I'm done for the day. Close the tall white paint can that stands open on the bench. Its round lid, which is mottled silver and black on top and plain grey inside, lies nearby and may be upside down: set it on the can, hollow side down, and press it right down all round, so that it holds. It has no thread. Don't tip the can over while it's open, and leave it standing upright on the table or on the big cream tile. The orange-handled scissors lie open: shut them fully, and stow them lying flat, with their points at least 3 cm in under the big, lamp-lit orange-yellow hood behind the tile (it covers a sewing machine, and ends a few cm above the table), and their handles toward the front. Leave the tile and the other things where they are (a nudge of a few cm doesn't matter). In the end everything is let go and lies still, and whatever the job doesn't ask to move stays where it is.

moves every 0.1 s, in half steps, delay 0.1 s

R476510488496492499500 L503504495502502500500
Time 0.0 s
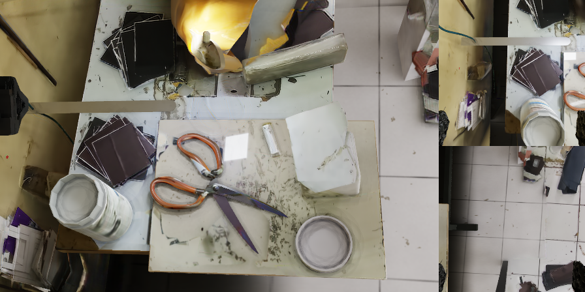C569 R585646319500589546600501498094 L407646321502589546600500496094

R452522477495486497500 L509508490502506498500
R412540455489474493500 L514510483504508499500
R385544437488466491500 L519504480511512498500
R371544427488464489500 L526500477515516499500
R370550425487466487500 L532502477517520498500
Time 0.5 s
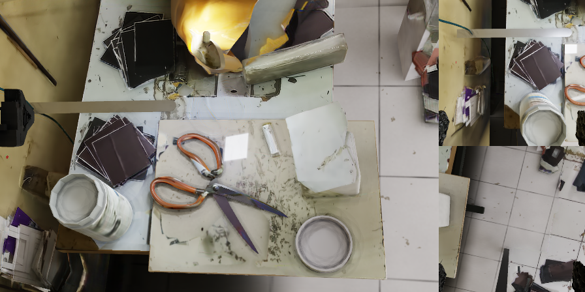C569 R568654312493593537598500518094 L408650318503590544600500495094

R374560424485468486500 L538506476517522496500
R378562425485472486500 L543510475518526494500
R379562429485474486500 L547510474518528494500
R375558436487474487500 L547510474520528494500
R374568442487474487500 L549510474520528494500
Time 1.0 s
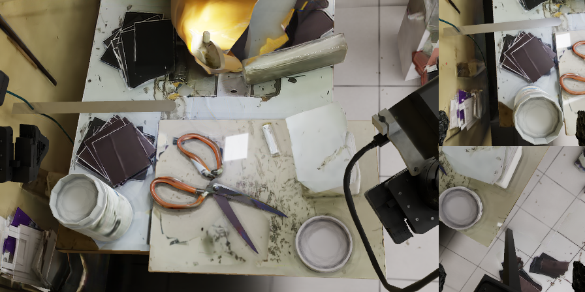C569 R538667294490597522585497552094 L413655311507587548599500485094

R373576444485474486500 L547510474520528494500
R390590450486474489484 L544506479518526494500
R403602459486472491484 L541506481518526494500
R438612474487476495472 L539504484516524493500
R462612485488478497479 L536504486514522493500
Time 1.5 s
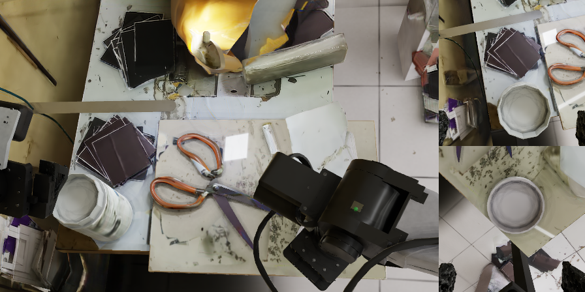C569 R515685283497600509570496572074 L418660304514584552597500474094

R479596493491480502476 L533498489514520493500
R482582496493480503486 L530498493513518495500
R484550498495484505493 L525494498512516494500
R486524497497490503500 L522490501510512494500
R491506496497494503500 L518488504509510496500
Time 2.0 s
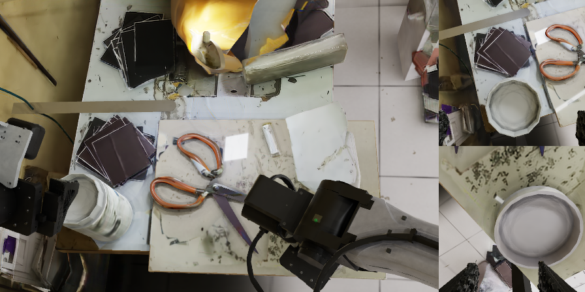C569 R512702282498600505562498578046 L421662301519582554595500468094

R497504493496496501500 L516490504507510495500
R502504492494496499500 L516490504507508495500
R504504491494496499500 L516490504507508495500
R504504491 L512490503507508495500
R506504493 L508494502505506497500
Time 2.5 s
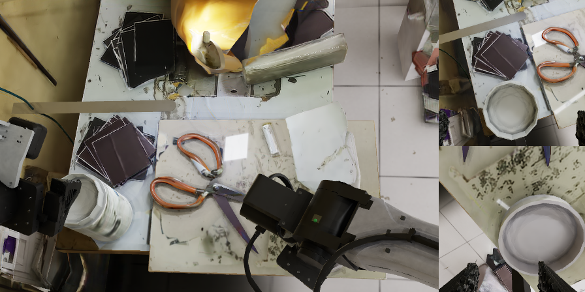C569 R510702282496600504561499580046 L422661302521581555594499465094

R505504495 L506496501
R507504497
R507504497
R505502497
R505500497
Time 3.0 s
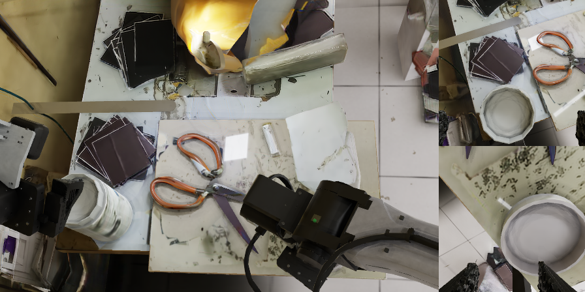C569 R510702282496600503560500580046 L423660302523580556593499463094

hold
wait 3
R499518496497502495492
R496538491495502493492
R496554491495502493492
R491558494497502495500
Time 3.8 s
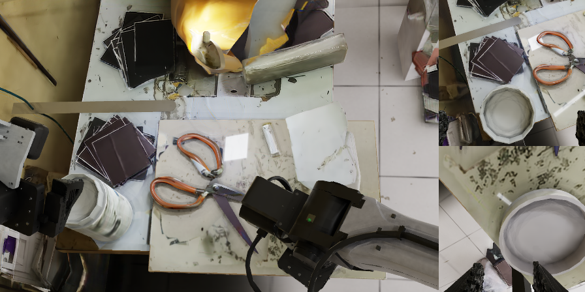C569 R512706281500600501560499580037 L423660302523580556593499463094

R482550500
R474542504503502507500
R476528505504502509500
R476514507504502509500
R476504505504502509483
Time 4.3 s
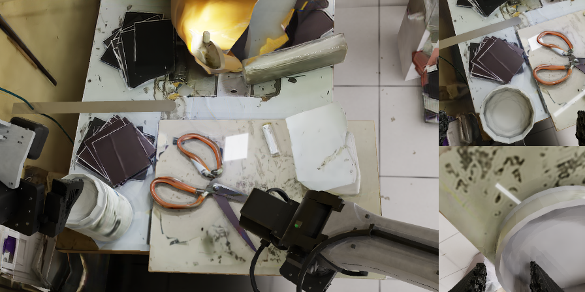C569 R513715280505600498559499580034 L423660302523580556593499463094

R478500505504502509483
R481500504505502507491
R483500502503502507500
R485500503503502505500
R491500502
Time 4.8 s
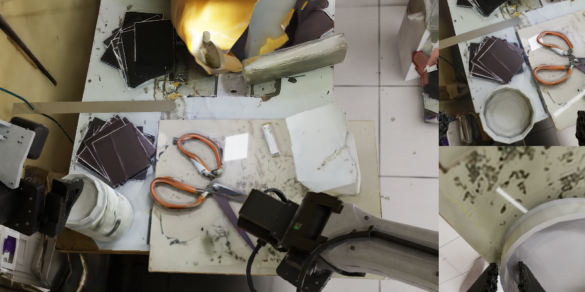C569 R511715280502600499560499580018 L423660302523580556593499463094

R496500501502502502482
R498500502500502500482
hold
hold
hold
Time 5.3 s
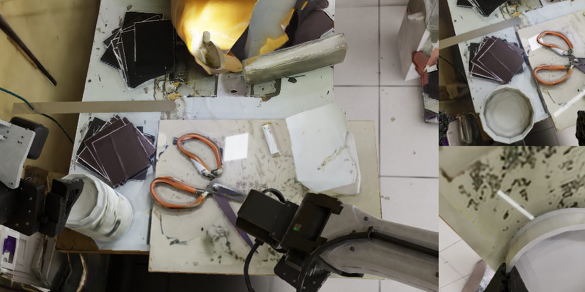C569 R510715280501600500560500580003 L423660302523580556593499463094

hold
R500474500 L518496512510510494500
R500448498 L536492523517520488500
R500402498 L556490533527530480500
R501364496 L571486541534538475500
R503334497495504513498 L580478545539544472500
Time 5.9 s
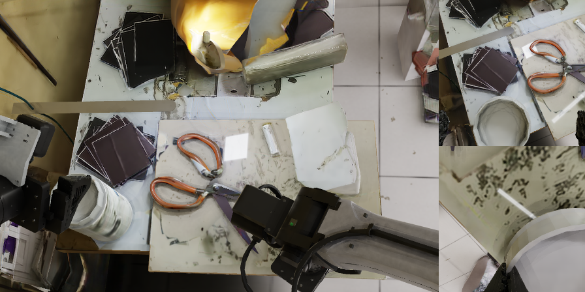C569 R509709281502600499561500579003 L427661305531575559590497457094

R510322494488510524498 L583470548542546471500
R517336498477518538498 L584466544544546469500
R518352504468524550498 L584466538542546469500
R511376505464526559498 L584466529542546469500
R498388502464524568498 L583462521541546466500
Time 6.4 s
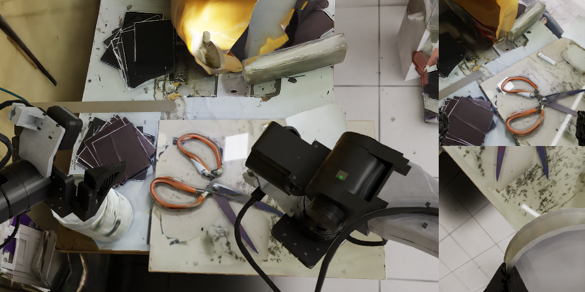C569 R507681285479597493569520570003 L441661312556556561576493436094

R485394501464522576498 L583464513537546465500
R477392503467522583498 L583464505533546464500
R472392508468522585498 L583466496531546464500
R469394509470524587498 L580468490529546464500
R468394513470526587498 L578472483525544465500
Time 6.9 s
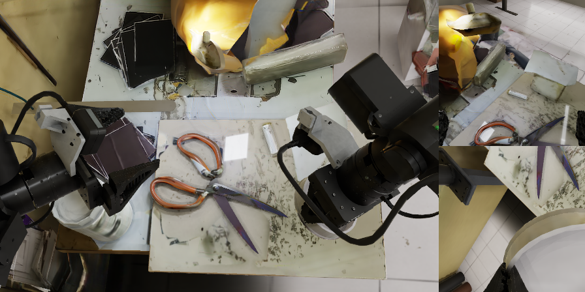C569 R507666289439577481565562544003 L456658314579532552556495417094

R469388518471528590498 L577472477523544464500
R468380521475528591498 L576470472521544464500
R471372526477528593498 L575472470521544464500
R474366531479528592498 L574470464521544464500
R478358534483528593498 L575468458521544464500
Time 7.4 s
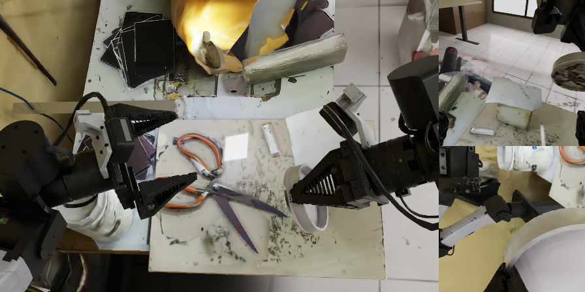C569 R503656293408538488537592510003 L471659311595512530531492405094

R482358533487526585498 L577466452520542466500
R489360530489528584498 L573464449518540467500
R496372516498520569498 L565466449515536471500
R503382505505516557498 L556470453512530474500
R508396500512512544498 L532476466510520482500
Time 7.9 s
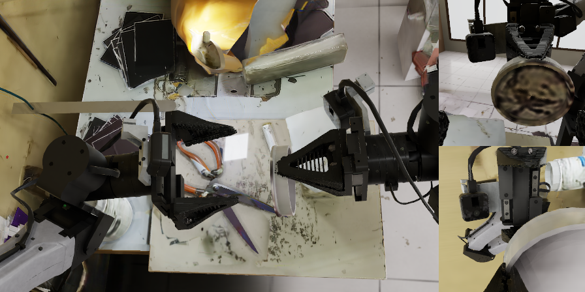C569 R499648299400508499508599490003 L488657303600494504504494400094

R509412496520508531498 L513480480509510488500
R509432496520508521498 L499484494506502493500
R509450498517508516498 L499494496
R509460498518508512498
R507464497518508512498
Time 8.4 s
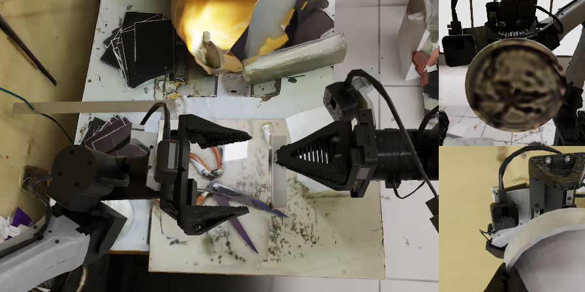C569 R499640299400496501496599490003 L491654300599488498498498400094

R507470497516508510498
R505478497511506507498
R502488498507502504498 L500504498
L500506500
L500506500
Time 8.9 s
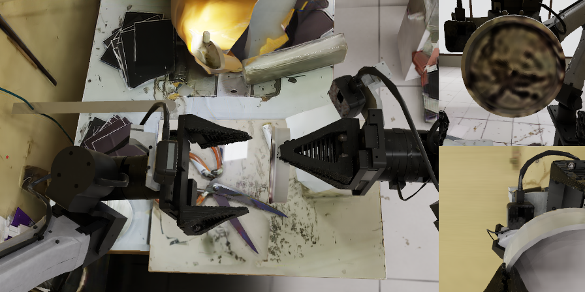C569 R500635299401491504491600498003 L491654300599487498497498400094

R500506502 L500504500
R500506502 L500504500
R500506502
R500506502
R500506502
R500506502
R500506502
R500506502
R500506502 L523504499
R500504502 L542504497
L541502501
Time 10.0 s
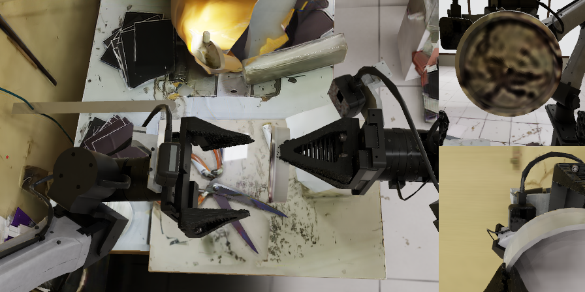C569 R500635299401491504490600498003 L493655298599488495495497400094

L538480515502494498500
L537458525505490497500
L532442524505490497500
L522434519507492497500
L511442513509492496500
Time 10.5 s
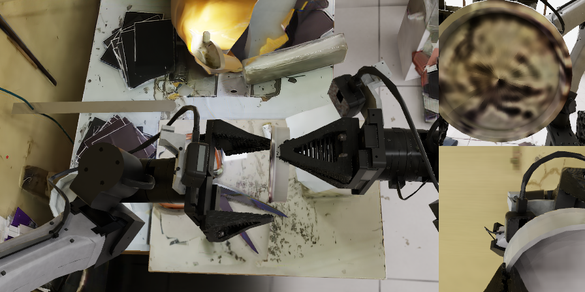C569 R500635299401490503490600498003 L500654297599489494493493400094

L504452509509494496500
L501464506509494496500
L501466504512496494500
L501466504510496494500
L501464504512496494500
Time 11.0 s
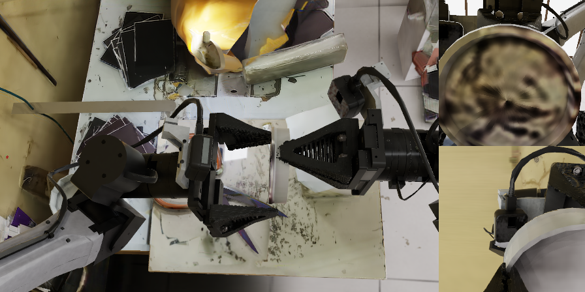C569 R500636299400491503491600498003 L501652298599490495495493400094

L499468504510496494500
L500476502507496495500
L500492502
hold
hold
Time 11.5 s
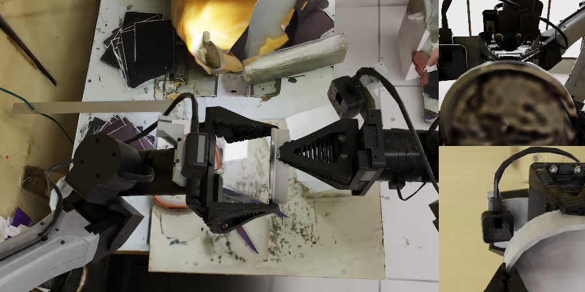C569 R500636299400491503491600497003 L501647299599487497496498400094

hold
L500502502498500500483
L500502502498500500483
L500502500500502500489
L500502498500502500489
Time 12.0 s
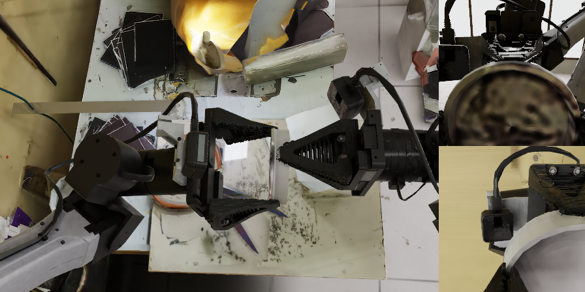C569 R500636299400491502491600497003 L501647299599487498497498400088

L500502498500502500489
R500498502500502500514
R500498502500502500511
R500498502500502500508
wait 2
R500496498
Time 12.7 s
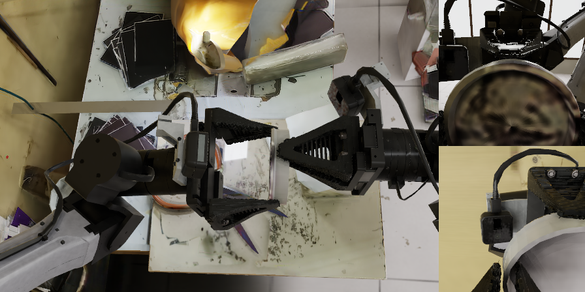C569 R500636299400491504491600497014 L501647299599487498497498400088

R500496498500500500512
R500496498500500500512
R501494496502500500507
R501494496
R501492496
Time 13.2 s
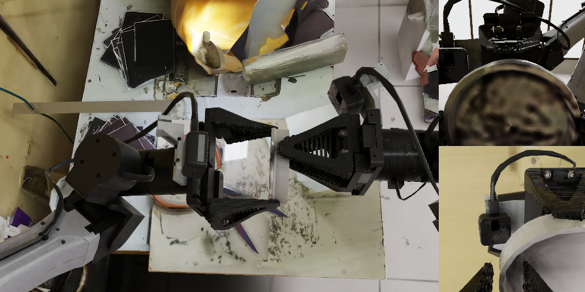C569 R500637300400492504492600496025 L501647299599487498497498400088

R501492496
R528494496 L472500504499498504490
R552496496 L445500506499496506490
R585502503500508500505 L415510520494482519490
R603514505498514500505 L400524526488468532490
R596524510494522499510 L399548530481460545490
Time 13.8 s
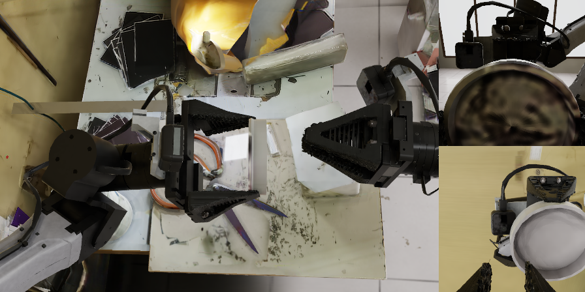C569 R509634303401490512490600501028 L492644302599488503503501400088

R583524515494526499508 L404572535476456552490
R569522520492530498511 L405582538467454556490
R567528528490534500508 L402582533462452557490
R564536535486536499510 L396582517458452558490
R562538543485538501506 L388582503456452558490
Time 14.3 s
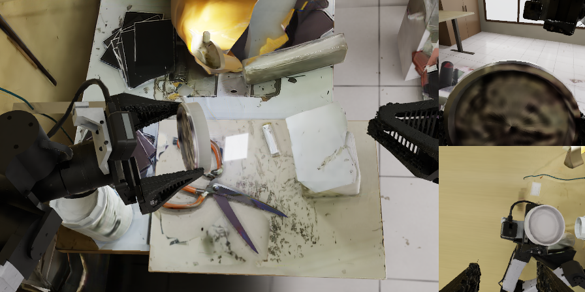C569 R526632307407488534490599507045 L473647309594514531532498405088

R541536534485528501500 L384584486451452554490
R521536523485516501500 L383584471447454553490
R509536514488506499500 L383582457443456551490
R506534512488504499500 L383576445439456550490
R506532510490504500500 L383574436438458547490
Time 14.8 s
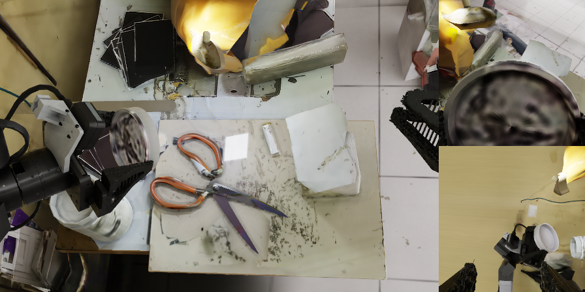C569 R532633310412489546491599506049 L451655311571548551561491422088

R506530510490504500500 L385574428434458546490
R505524507492502500500 L386572425434458544490
R503516505 L387572421433460542490
R502508502 L396578417433460542490
R500504502 L407580413433460542490
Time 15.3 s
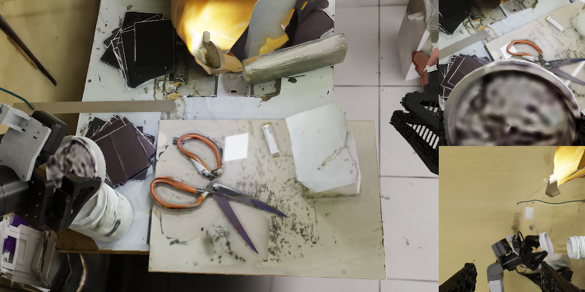C569 R533636311413491548491600502049 L429663304540578548584489447088

L438584414442466536490
L459584421452468530490
L476568435463478518490
L485546447473484510490
L487522458482488506490
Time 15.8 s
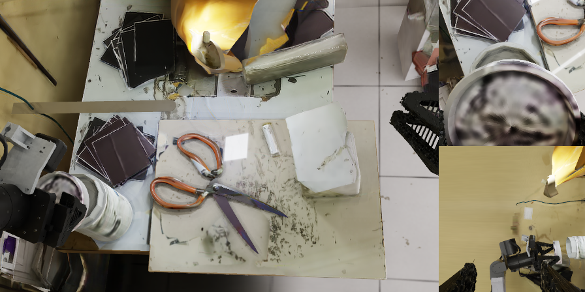C569 R533637312413492548491600502049 L420675296518593531593494464088

L492518461485492505490
L496518462485494503490
L496518462485496503490
L500516465487498501490
L500512473489500502490
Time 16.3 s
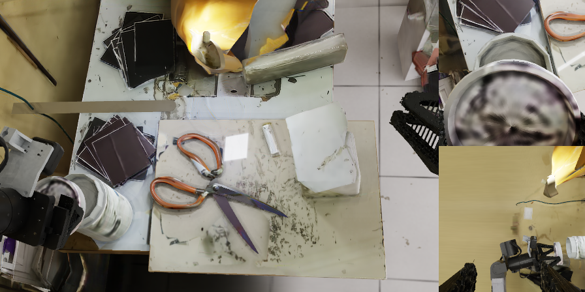C569 R533637312413492548491600502049 L419676294515594529595495468088

L502508484494500501490
L501504494
L500502498
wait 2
L505504524
L511508543
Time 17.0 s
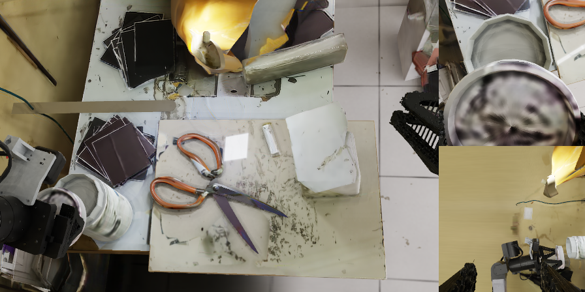C569 R533637312413492548491600501049 L419677291514596526595494469088

L509508541
L506512553
L504512556506496499490
L506512555508498500490
L504514546508498500490
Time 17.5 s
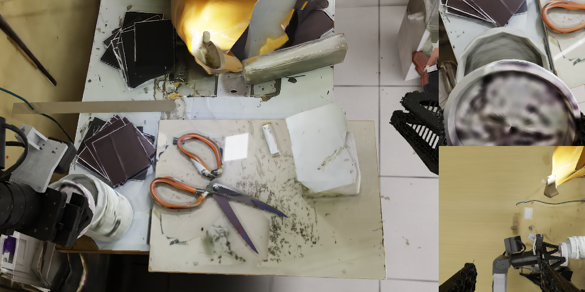C569 R533637312413491548491600502049 L421680295515597521594492468088

L504516538510498500490
L501518531508498502490
L502514525506498501490
L503518515
L502522509
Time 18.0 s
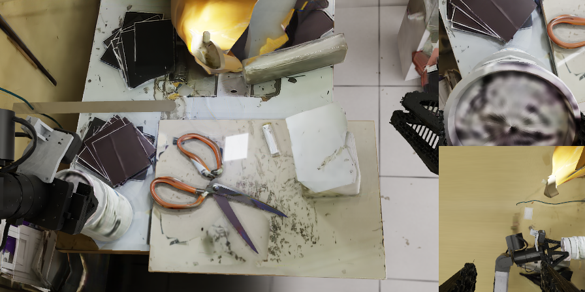C569 R533637312413491548491600502049 L421682300514596525595495468088

L503526507
L503520505
L502510509
L504504511
L502504511
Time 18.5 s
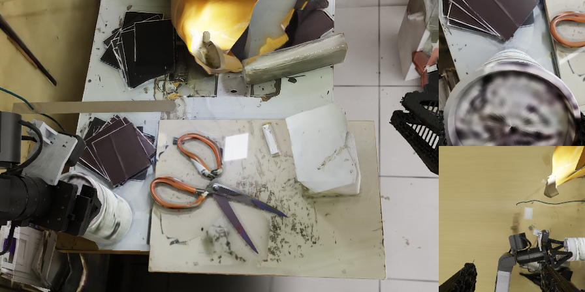C569 R533637312413491548491600502049 L421685300514596524595494469088

L502504511
L502504511
L502504509
L502504509
L503504507
L503502507
L503502507
L503500507
L501500506
L501498506
L501498504
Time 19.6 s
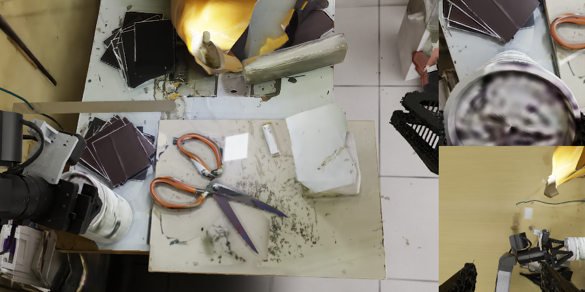C569 R533637312413491548491600502049 L421686300514596525595495469088

hold
hold
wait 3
L500508500
L500518500
L502524500
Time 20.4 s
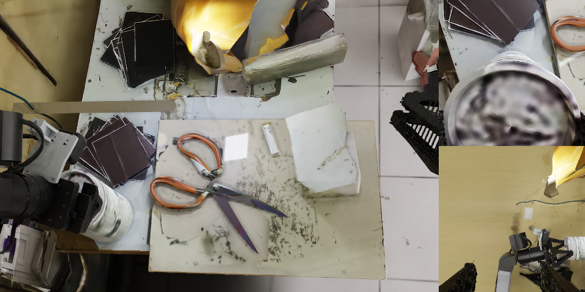C569 R533637312413491548491600502049 L422686301514596526595495469088

L502528500
L500528498
L500528498
L500528498
L499524496
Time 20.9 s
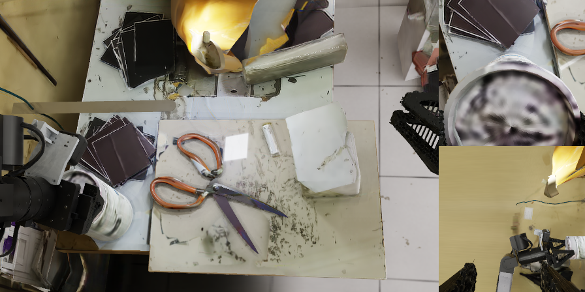C569 R533637312413491548491600502049 L422687301514595529595495469088

L502520492494502499490
L502520490492502498490
L502520490492500498490
L500514490492500498490
L500506490492500500490
L501504488492502500490
L501500488492502498490
L501500488492502500490
L501500488492500498490
L501500488492500498490
L499500487492500498490
L501500488492500498490
L501500488492502498490
L501500488492502498490
L501500488492502498490
L501500488492502498490
L501500488492502498490
L501500488492502498490
L501500486492502498490
L501500486492502498490
L499500494492502498514
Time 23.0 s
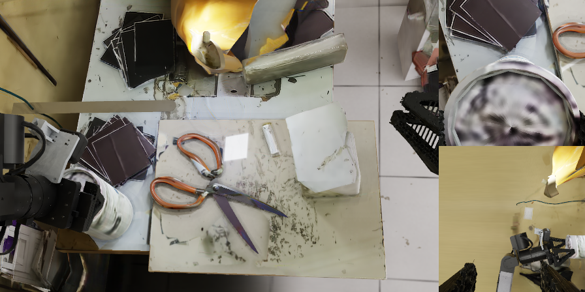C569 R533637312413491548491600502049 L422687302514595529595496469088

L500500500492502498506
L498482498494502499505
L495458497
L493434494
L492428488
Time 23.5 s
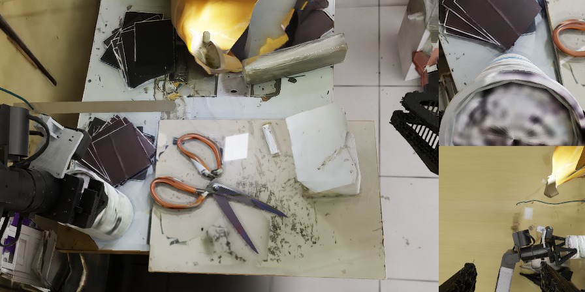C569 R533637312413491548491600502049 L422687303515596525595494469093

L500430484498510502500
L509434479493518503500
L535456481490544506500
L559480483490566508500
L573496484491584510500
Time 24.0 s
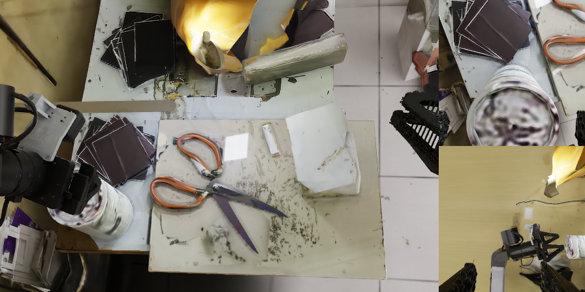C569 R533637312413491548491600502049 L425677307516595527591496458093

L574498490493588511500
L573494496497590512500
L572492498500592510500
L570492500500592510500
L569492504500592508500
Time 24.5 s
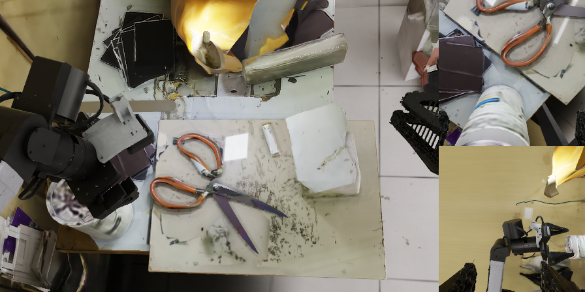C569 R533637312413491548491600502049 L440681309521597512554499416093

L570494506500594508500
L569498504500594508500
L563508504500594508500
L556518505500592508500
L544538506499588506493
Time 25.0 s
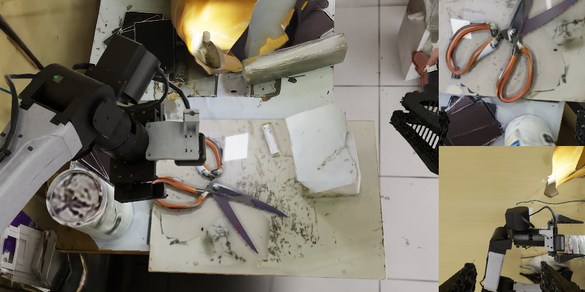C569 R533637312413491548491600502049 L456685313519598500500500400093

L535556508501586506493
L524558510501576504493
L519556508501568504500
L504536501501546504500
L495516493499528506500
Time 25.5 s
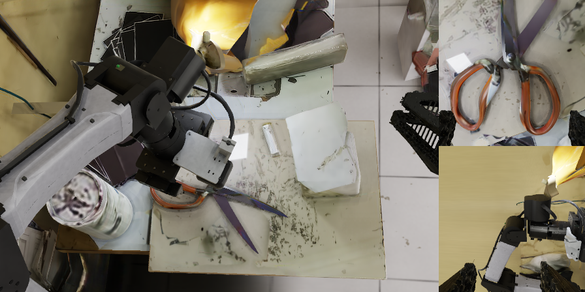C569 R533637312413491548491600502049 L464697317515599493456500410084

L490500490499516506500
L489496487497510505500
L487496487494508507500
L485496484494506507500
L485496484494504507500
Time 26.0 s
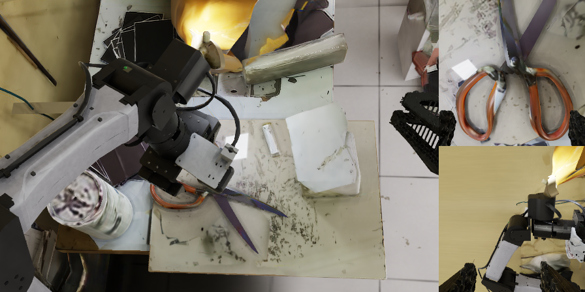C569 R533637312413491548491600502049 L465699318515599494448503414084

L485496484494502507500
L487496487494502507500
L492496490495500505500
L495496495
L500494500
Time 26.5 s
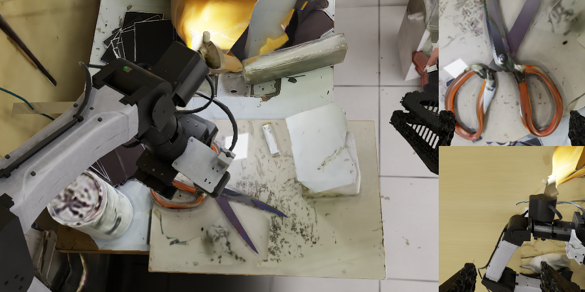C569 R533637312413491548491600502049 L463699316512599490447498415084

L503494505
L505496505
L503498505
hold
hold
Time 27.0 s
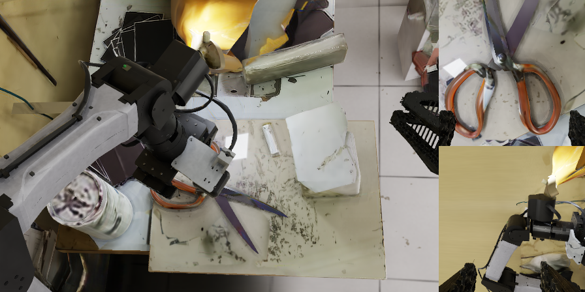C569 R533637312413491548491600502049 L463698316512599490447498415084

L495514503494500488500
L489524504486500478500
L488544508482500469500
L487562511479500464500
L502566517484502470500
L514556520493504476500
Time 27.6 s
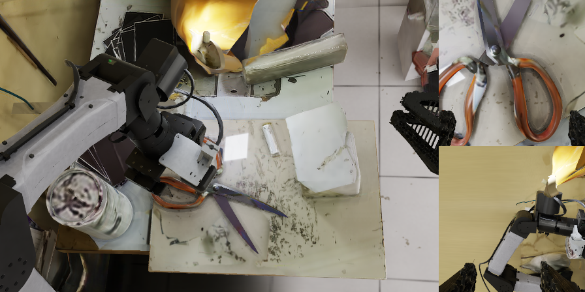C569 R533637312413491548491600502049 L459704317520596482448495415084

L520538519500504482500
L515532514502502484500
L510530510501500486500
L507528506501498488500
L503528503498498489500
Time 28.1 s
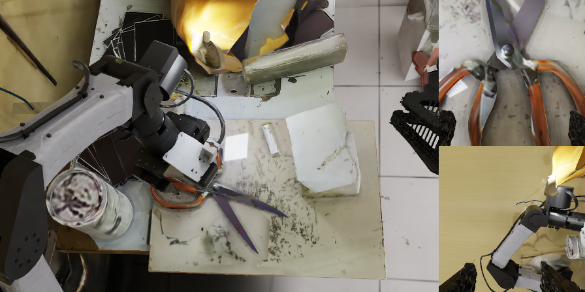C569 R533637312413491548491600502049 L461711320525595480446496416084

L504526501500498490500
L504526501498498491500
L502528498498498491500
L504528501498498491500
L502526500500498492500
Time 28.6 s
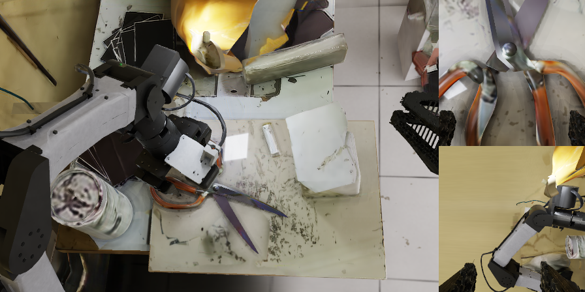C569 R533637312413491548491600502049 L461714320525595480446496416084

L502520500500498492500
L502516498500498492500
L502512498498498491500
L500512498498498491500
L500512498498498491500
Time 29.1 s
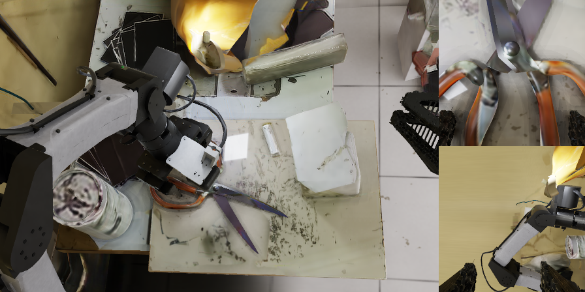C569 R533637312413491548491600502049 L461715321525595480446497416084

L501512496498498491500
L501512496497498493500
L501512496
L498510498
L499510496
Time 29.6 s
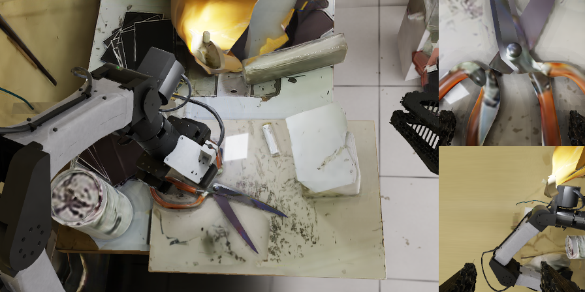C569 R533637312413491548491600502049 L461716321530593480447499415083

L497510495
L497510495
L495510495
L490508500501502506482
L485506503501502506482
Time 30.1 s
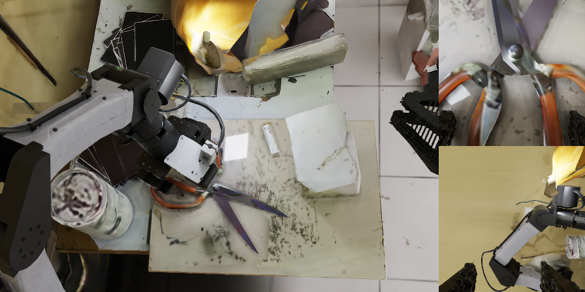C569 R533637312413491548491600502049 L462716321531593480446500416079

L479502501500504508490
L473500502500504510500
L472498504498504510500
L472498504499504512482
L472498504501504515482
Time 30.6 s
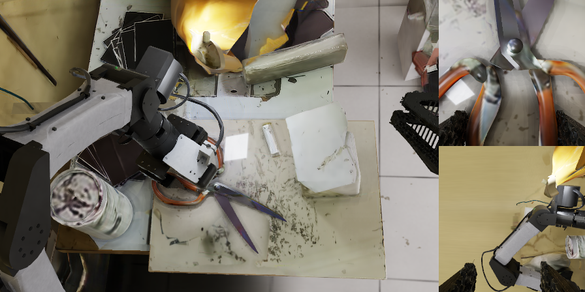C569 R533637312413491548491600502049 L461716322531593481445502417061

L474498504502506517473
L474498504502508517482
L477498503500506516473
L479498501501504515481
L479498501499504514484
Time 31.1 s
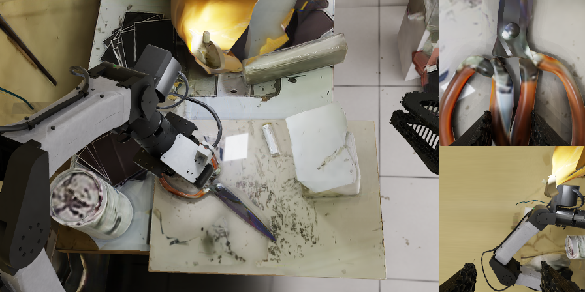C569 R533637312413491548491600502049 L460716323529594482442502418029

L479498501499504514484
L479498501499502514484
L484498500499502512490
L486498499500500510490
L490500498501500506490
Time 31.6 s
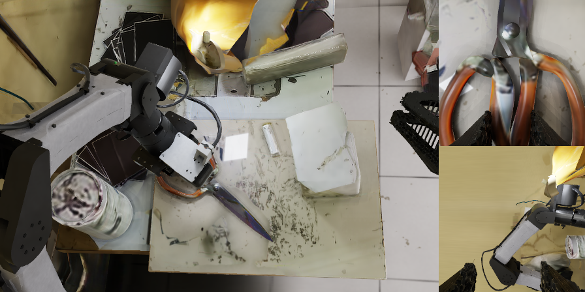C569 R533637312413491548491600502049 L459716323526595481441500419028

L492500500
L494500501
L494500501
L496500501
L496500501
L496500501
L496500501
L496500501
L496500501
L496500501
L496500501
L492480492
L485458484
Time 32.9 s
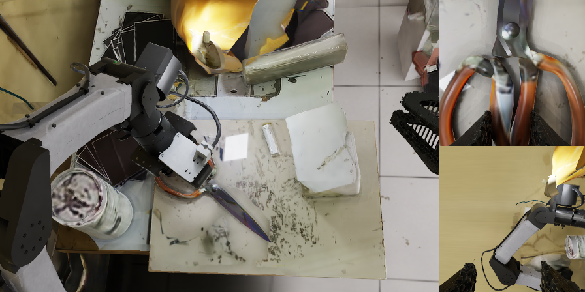C569 R533637312413491548491600502049 L458715323524595481441499419028

L484448482500480498490
L490440481500460492490
L501450488500440484490
L514458491499428477490
L526468496500422473490
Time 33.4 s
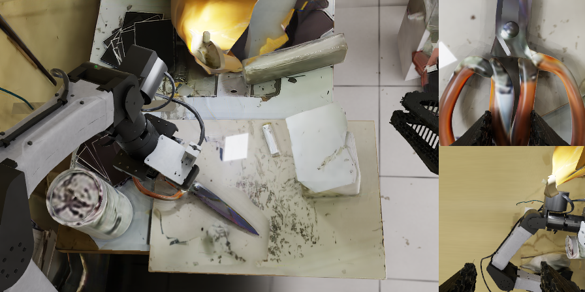C569 R533637312413491548491600502049 L449711320515598486455494411028

L535470508505420470490
L543468520510418467490
L545468527514418466490
L549468528514418466490
L553468529514418466490
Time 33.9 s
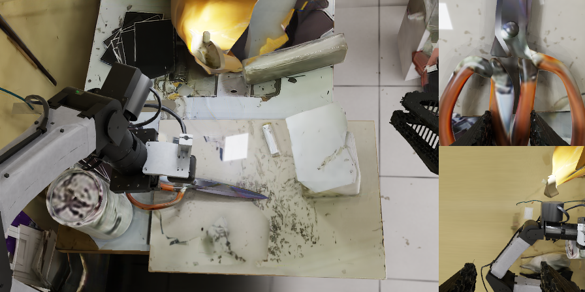C569 R533637312413491548491600502049 L446710316518598495500495400028

L559468528515418469490
L564470525515420469490
L571470522515422469490
L571470522516420467490
L575472521516420467490
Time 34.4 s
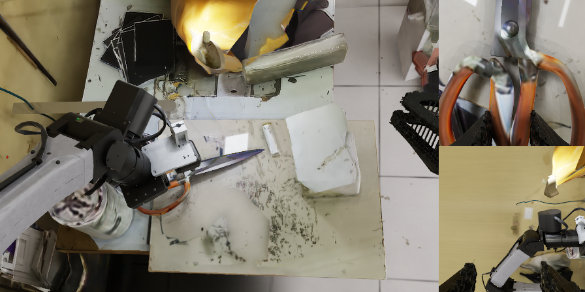C569 R533637312413491548491600502049 L448710314515598509546501411028

L578472520518420467490
L586474518518420467490
L589474514518418467490
L595474514516416465490
L598478512516416465490
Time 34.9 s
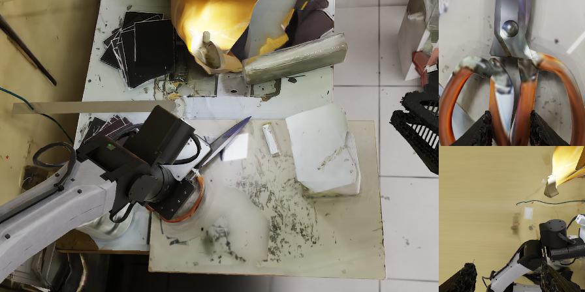C569 R533637312413491548491600502049 L455711311506598521580508441028

L602482511514416464490
L606484512514416464490
L603480515514422464490
L596478512512428466490
L573480511507448469490
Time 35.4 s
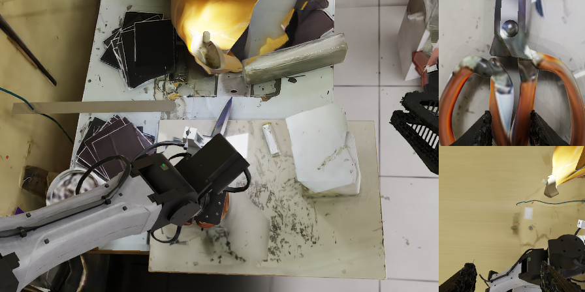C569 R533637312413491548491600502049 L466712308496595531598510483028

L557482509504466472490
L544484506501482476490
L544484504501490478490
L548486505499496477490
L550486505499498477490
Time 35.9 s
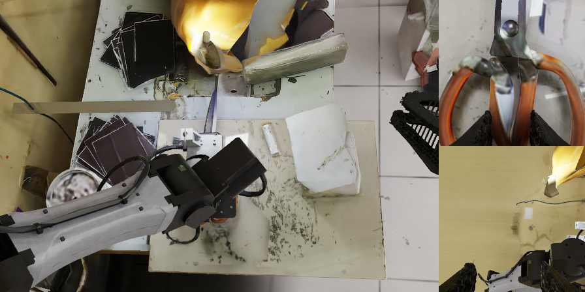C569 R533637312413491548491600502049 L468711309493594534600507502028

L546488504499502479490
L535494498496502483490
L528498496497504487490
L521500499498502489490
L516498502500502492490
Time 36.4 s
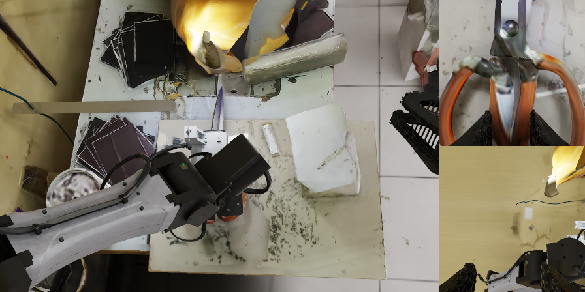C569 R533637312413491548491600502049 L472710309499594533600501503028

L509498504
L503498503
hold
hold
hold
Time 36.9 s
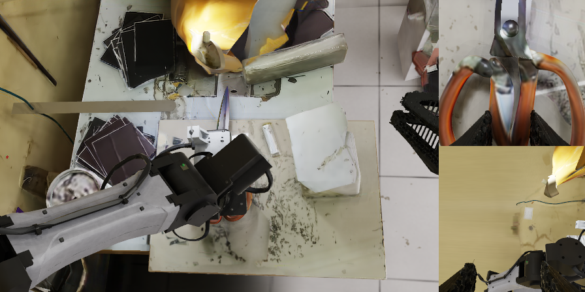C569 R533637312413491548491600502049 L474710309502594533600497502028

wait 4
L498506518498504502490
L498514534493508503490
L503516550493510503490
L504516556494508501490
L506510538496508499490
L507508532496508499490
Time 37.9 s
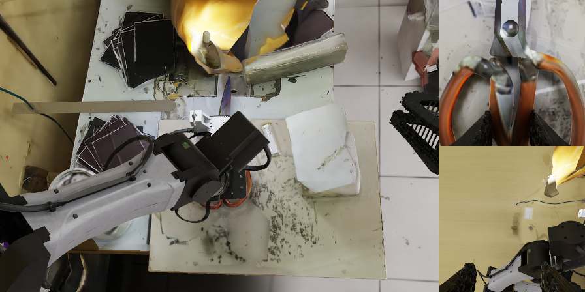C569 R533637312413491548491600502049 L474712316501595531600498500028

L506508528498506500490
L506510528
L503510523
L502512519
L502514517
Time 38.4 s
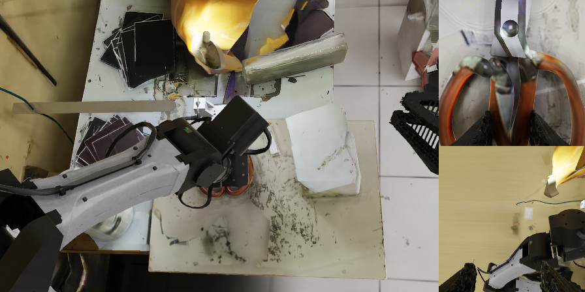C569 R533637312413491548491600502049 L475712321502595530600498498028

L501514513
L503516513
L503516515
L503514513
L502510511
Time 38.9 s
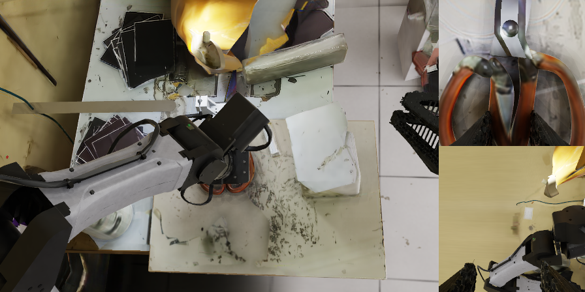C569 R533637312413491548491600502049 L475714322502595530600499498028

L502506509
L503506507
L501506506
L501506504
L502502502
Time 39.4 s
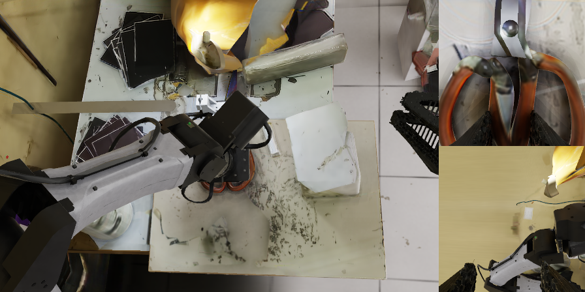C569 R533637312413491548491600502049 L475715323502595530600498498028

hold
hold
hold
hold
hold
L498502500500500500514
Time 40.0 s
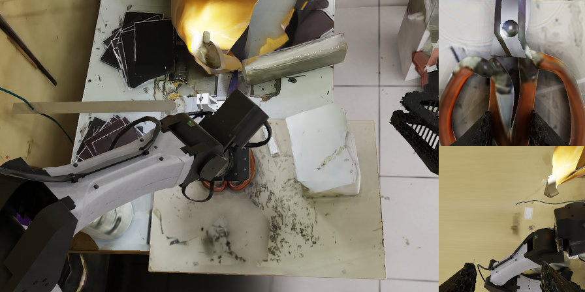C569 R533637312413491548491600502049 L476715324503595530600498497028

L498502500500500500511
L498502500500500500508
L495502495
L493504494
L493504494
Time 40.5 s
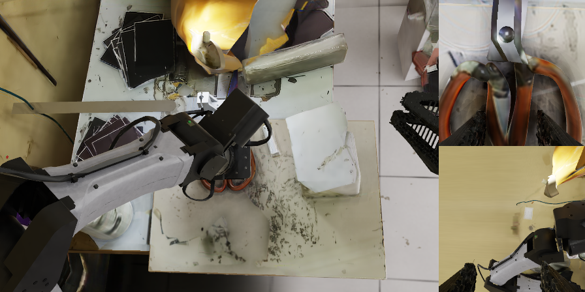C569 R533637312413491548491600502049 L476715324504595531600497497039

L493504494
L491502494
L492490492
L492476488
L492456482
L493436478
L493420468
L493416457
L493442459
L494468466
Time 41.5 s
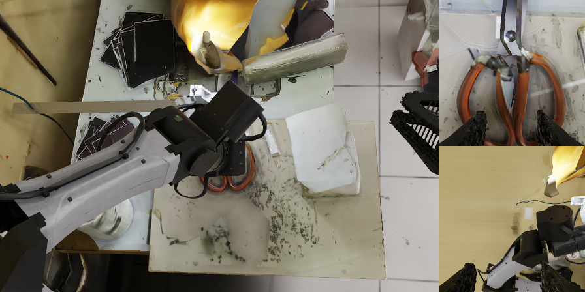C569 R533637312413491548491600502049 L475705323505595532600496497039

L491486475497498505500
L492488480
L496488483
L497488485
L498486489
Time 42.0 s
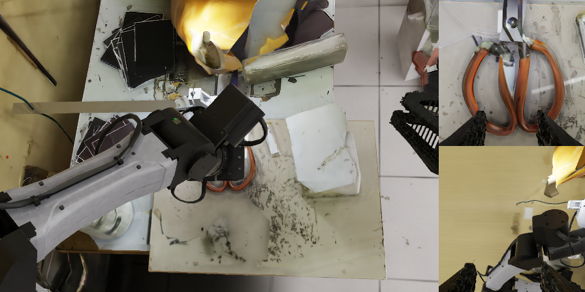C569 R533637312413491548491600502049 L475704320504595530600497497039

L497486497
L498488502
L500494502
hold
hold
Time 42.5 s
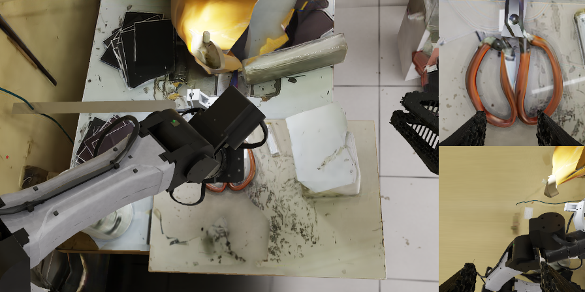C569 R533637312413491548491600502049 L474702319503595530600498498039

hold
L491484484502502500500
L483466465506506501500
L465434445510510502500
L446420432511510505500
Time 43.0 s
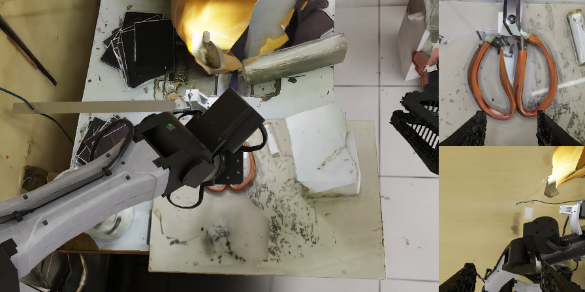C569 R533637312413491548491600502049 L475697317505594534600496496039

L424412439510510509500
L413410451509508512500
L401412467507508514507
L398408479507508514507
L387408492508508512514
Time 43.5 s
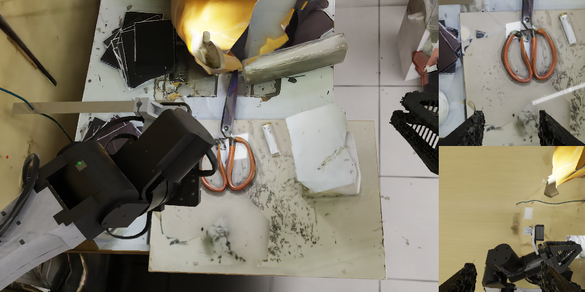C569 R533637312413491548491600502049 L462675307509590543599495490043

L375418500508506512511
L383444502501508513521
L403466500498512510515
L424480501494516507507
L453492499493518503500
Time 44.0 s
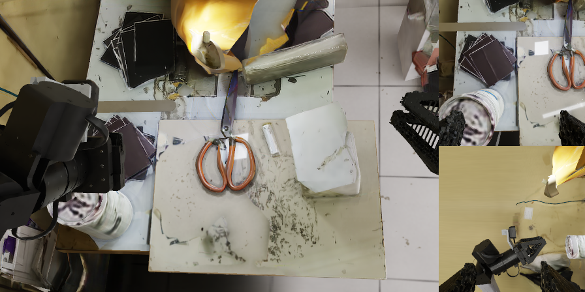C569 R533637312413491548491600502049 L438658309503586551600500495070

L458486503496518499515
L462482506498518498515
L459478509501514496508
L469480509501516496500
L482486508501518496500
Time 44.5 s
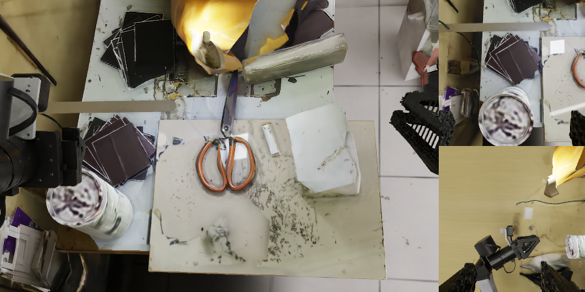C569 R533637312413491548491600502049 L424654309501586550600502495085

L490490508501516494508
L494492509501516494508
L495492511501514494500
L497492512501512494500
L499494514501512494500
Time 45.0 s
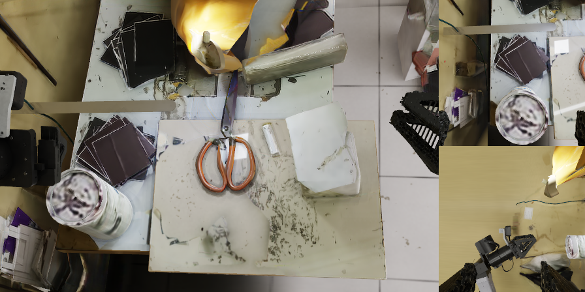C569 R533637312413491548491600502049 L419652309501586551600502493093

L499496514501510494500
L496496516499510494500
L501498515499510494500
L507502516499510494500
L511506515499510494500
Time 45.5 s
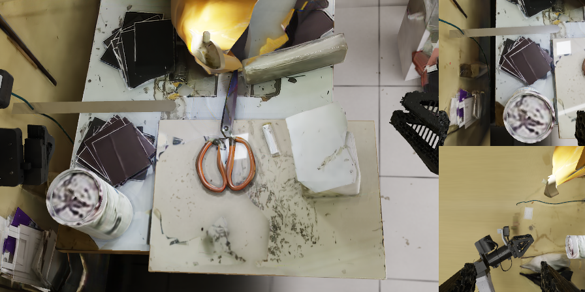C569 R533637312413491548491600502049 L416650309502586551600503492093

L511506515500508492500
L511506517500508492500
L511506517500506492500
L509506514499506494500
L508502512
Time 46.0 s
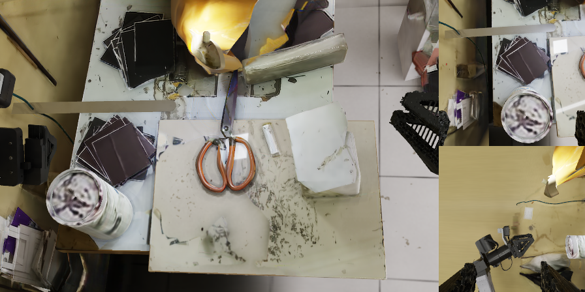C569 R533637312413491548491600502049 L417650310505586550599501490093

L504500511
L502498509
L500498508
L498498508
L497500503
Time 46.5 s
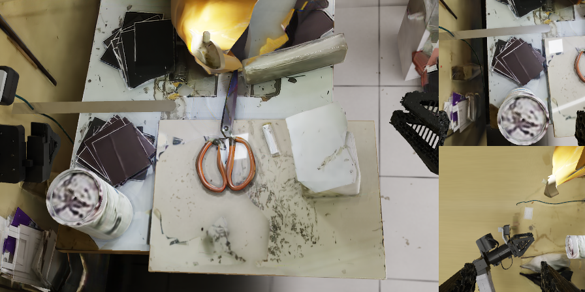C569 R533637312413491548491600502049 L418651311507586550599499488093

hold
hold
hold
hold
hold
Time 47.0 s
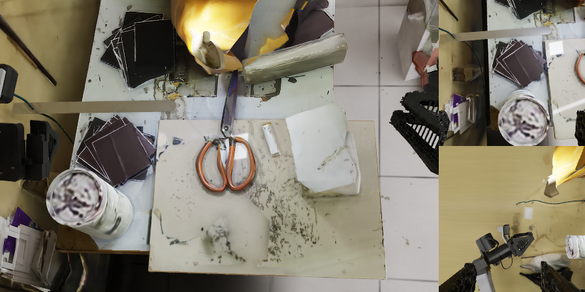C569 R533637312413491548491600502049 L417650311507586551599499488093

hold
hold
hold
hold
hold
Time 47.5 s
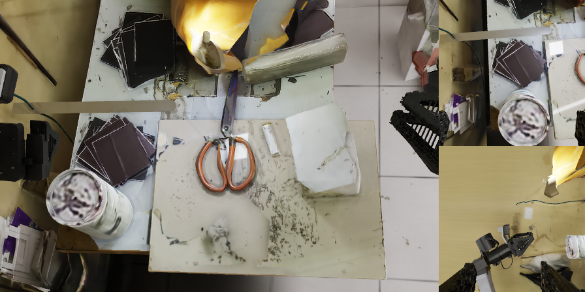C569 R533637312413491548491600502049 L417650311507586551599499488093

hold
hold
hold
hold
hold
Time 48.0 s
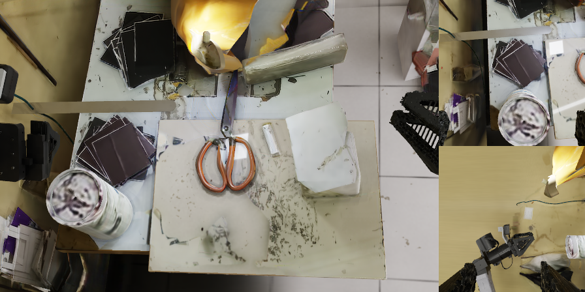C569 R533637312413491548491600502049 L417651311507586551599499488093

done
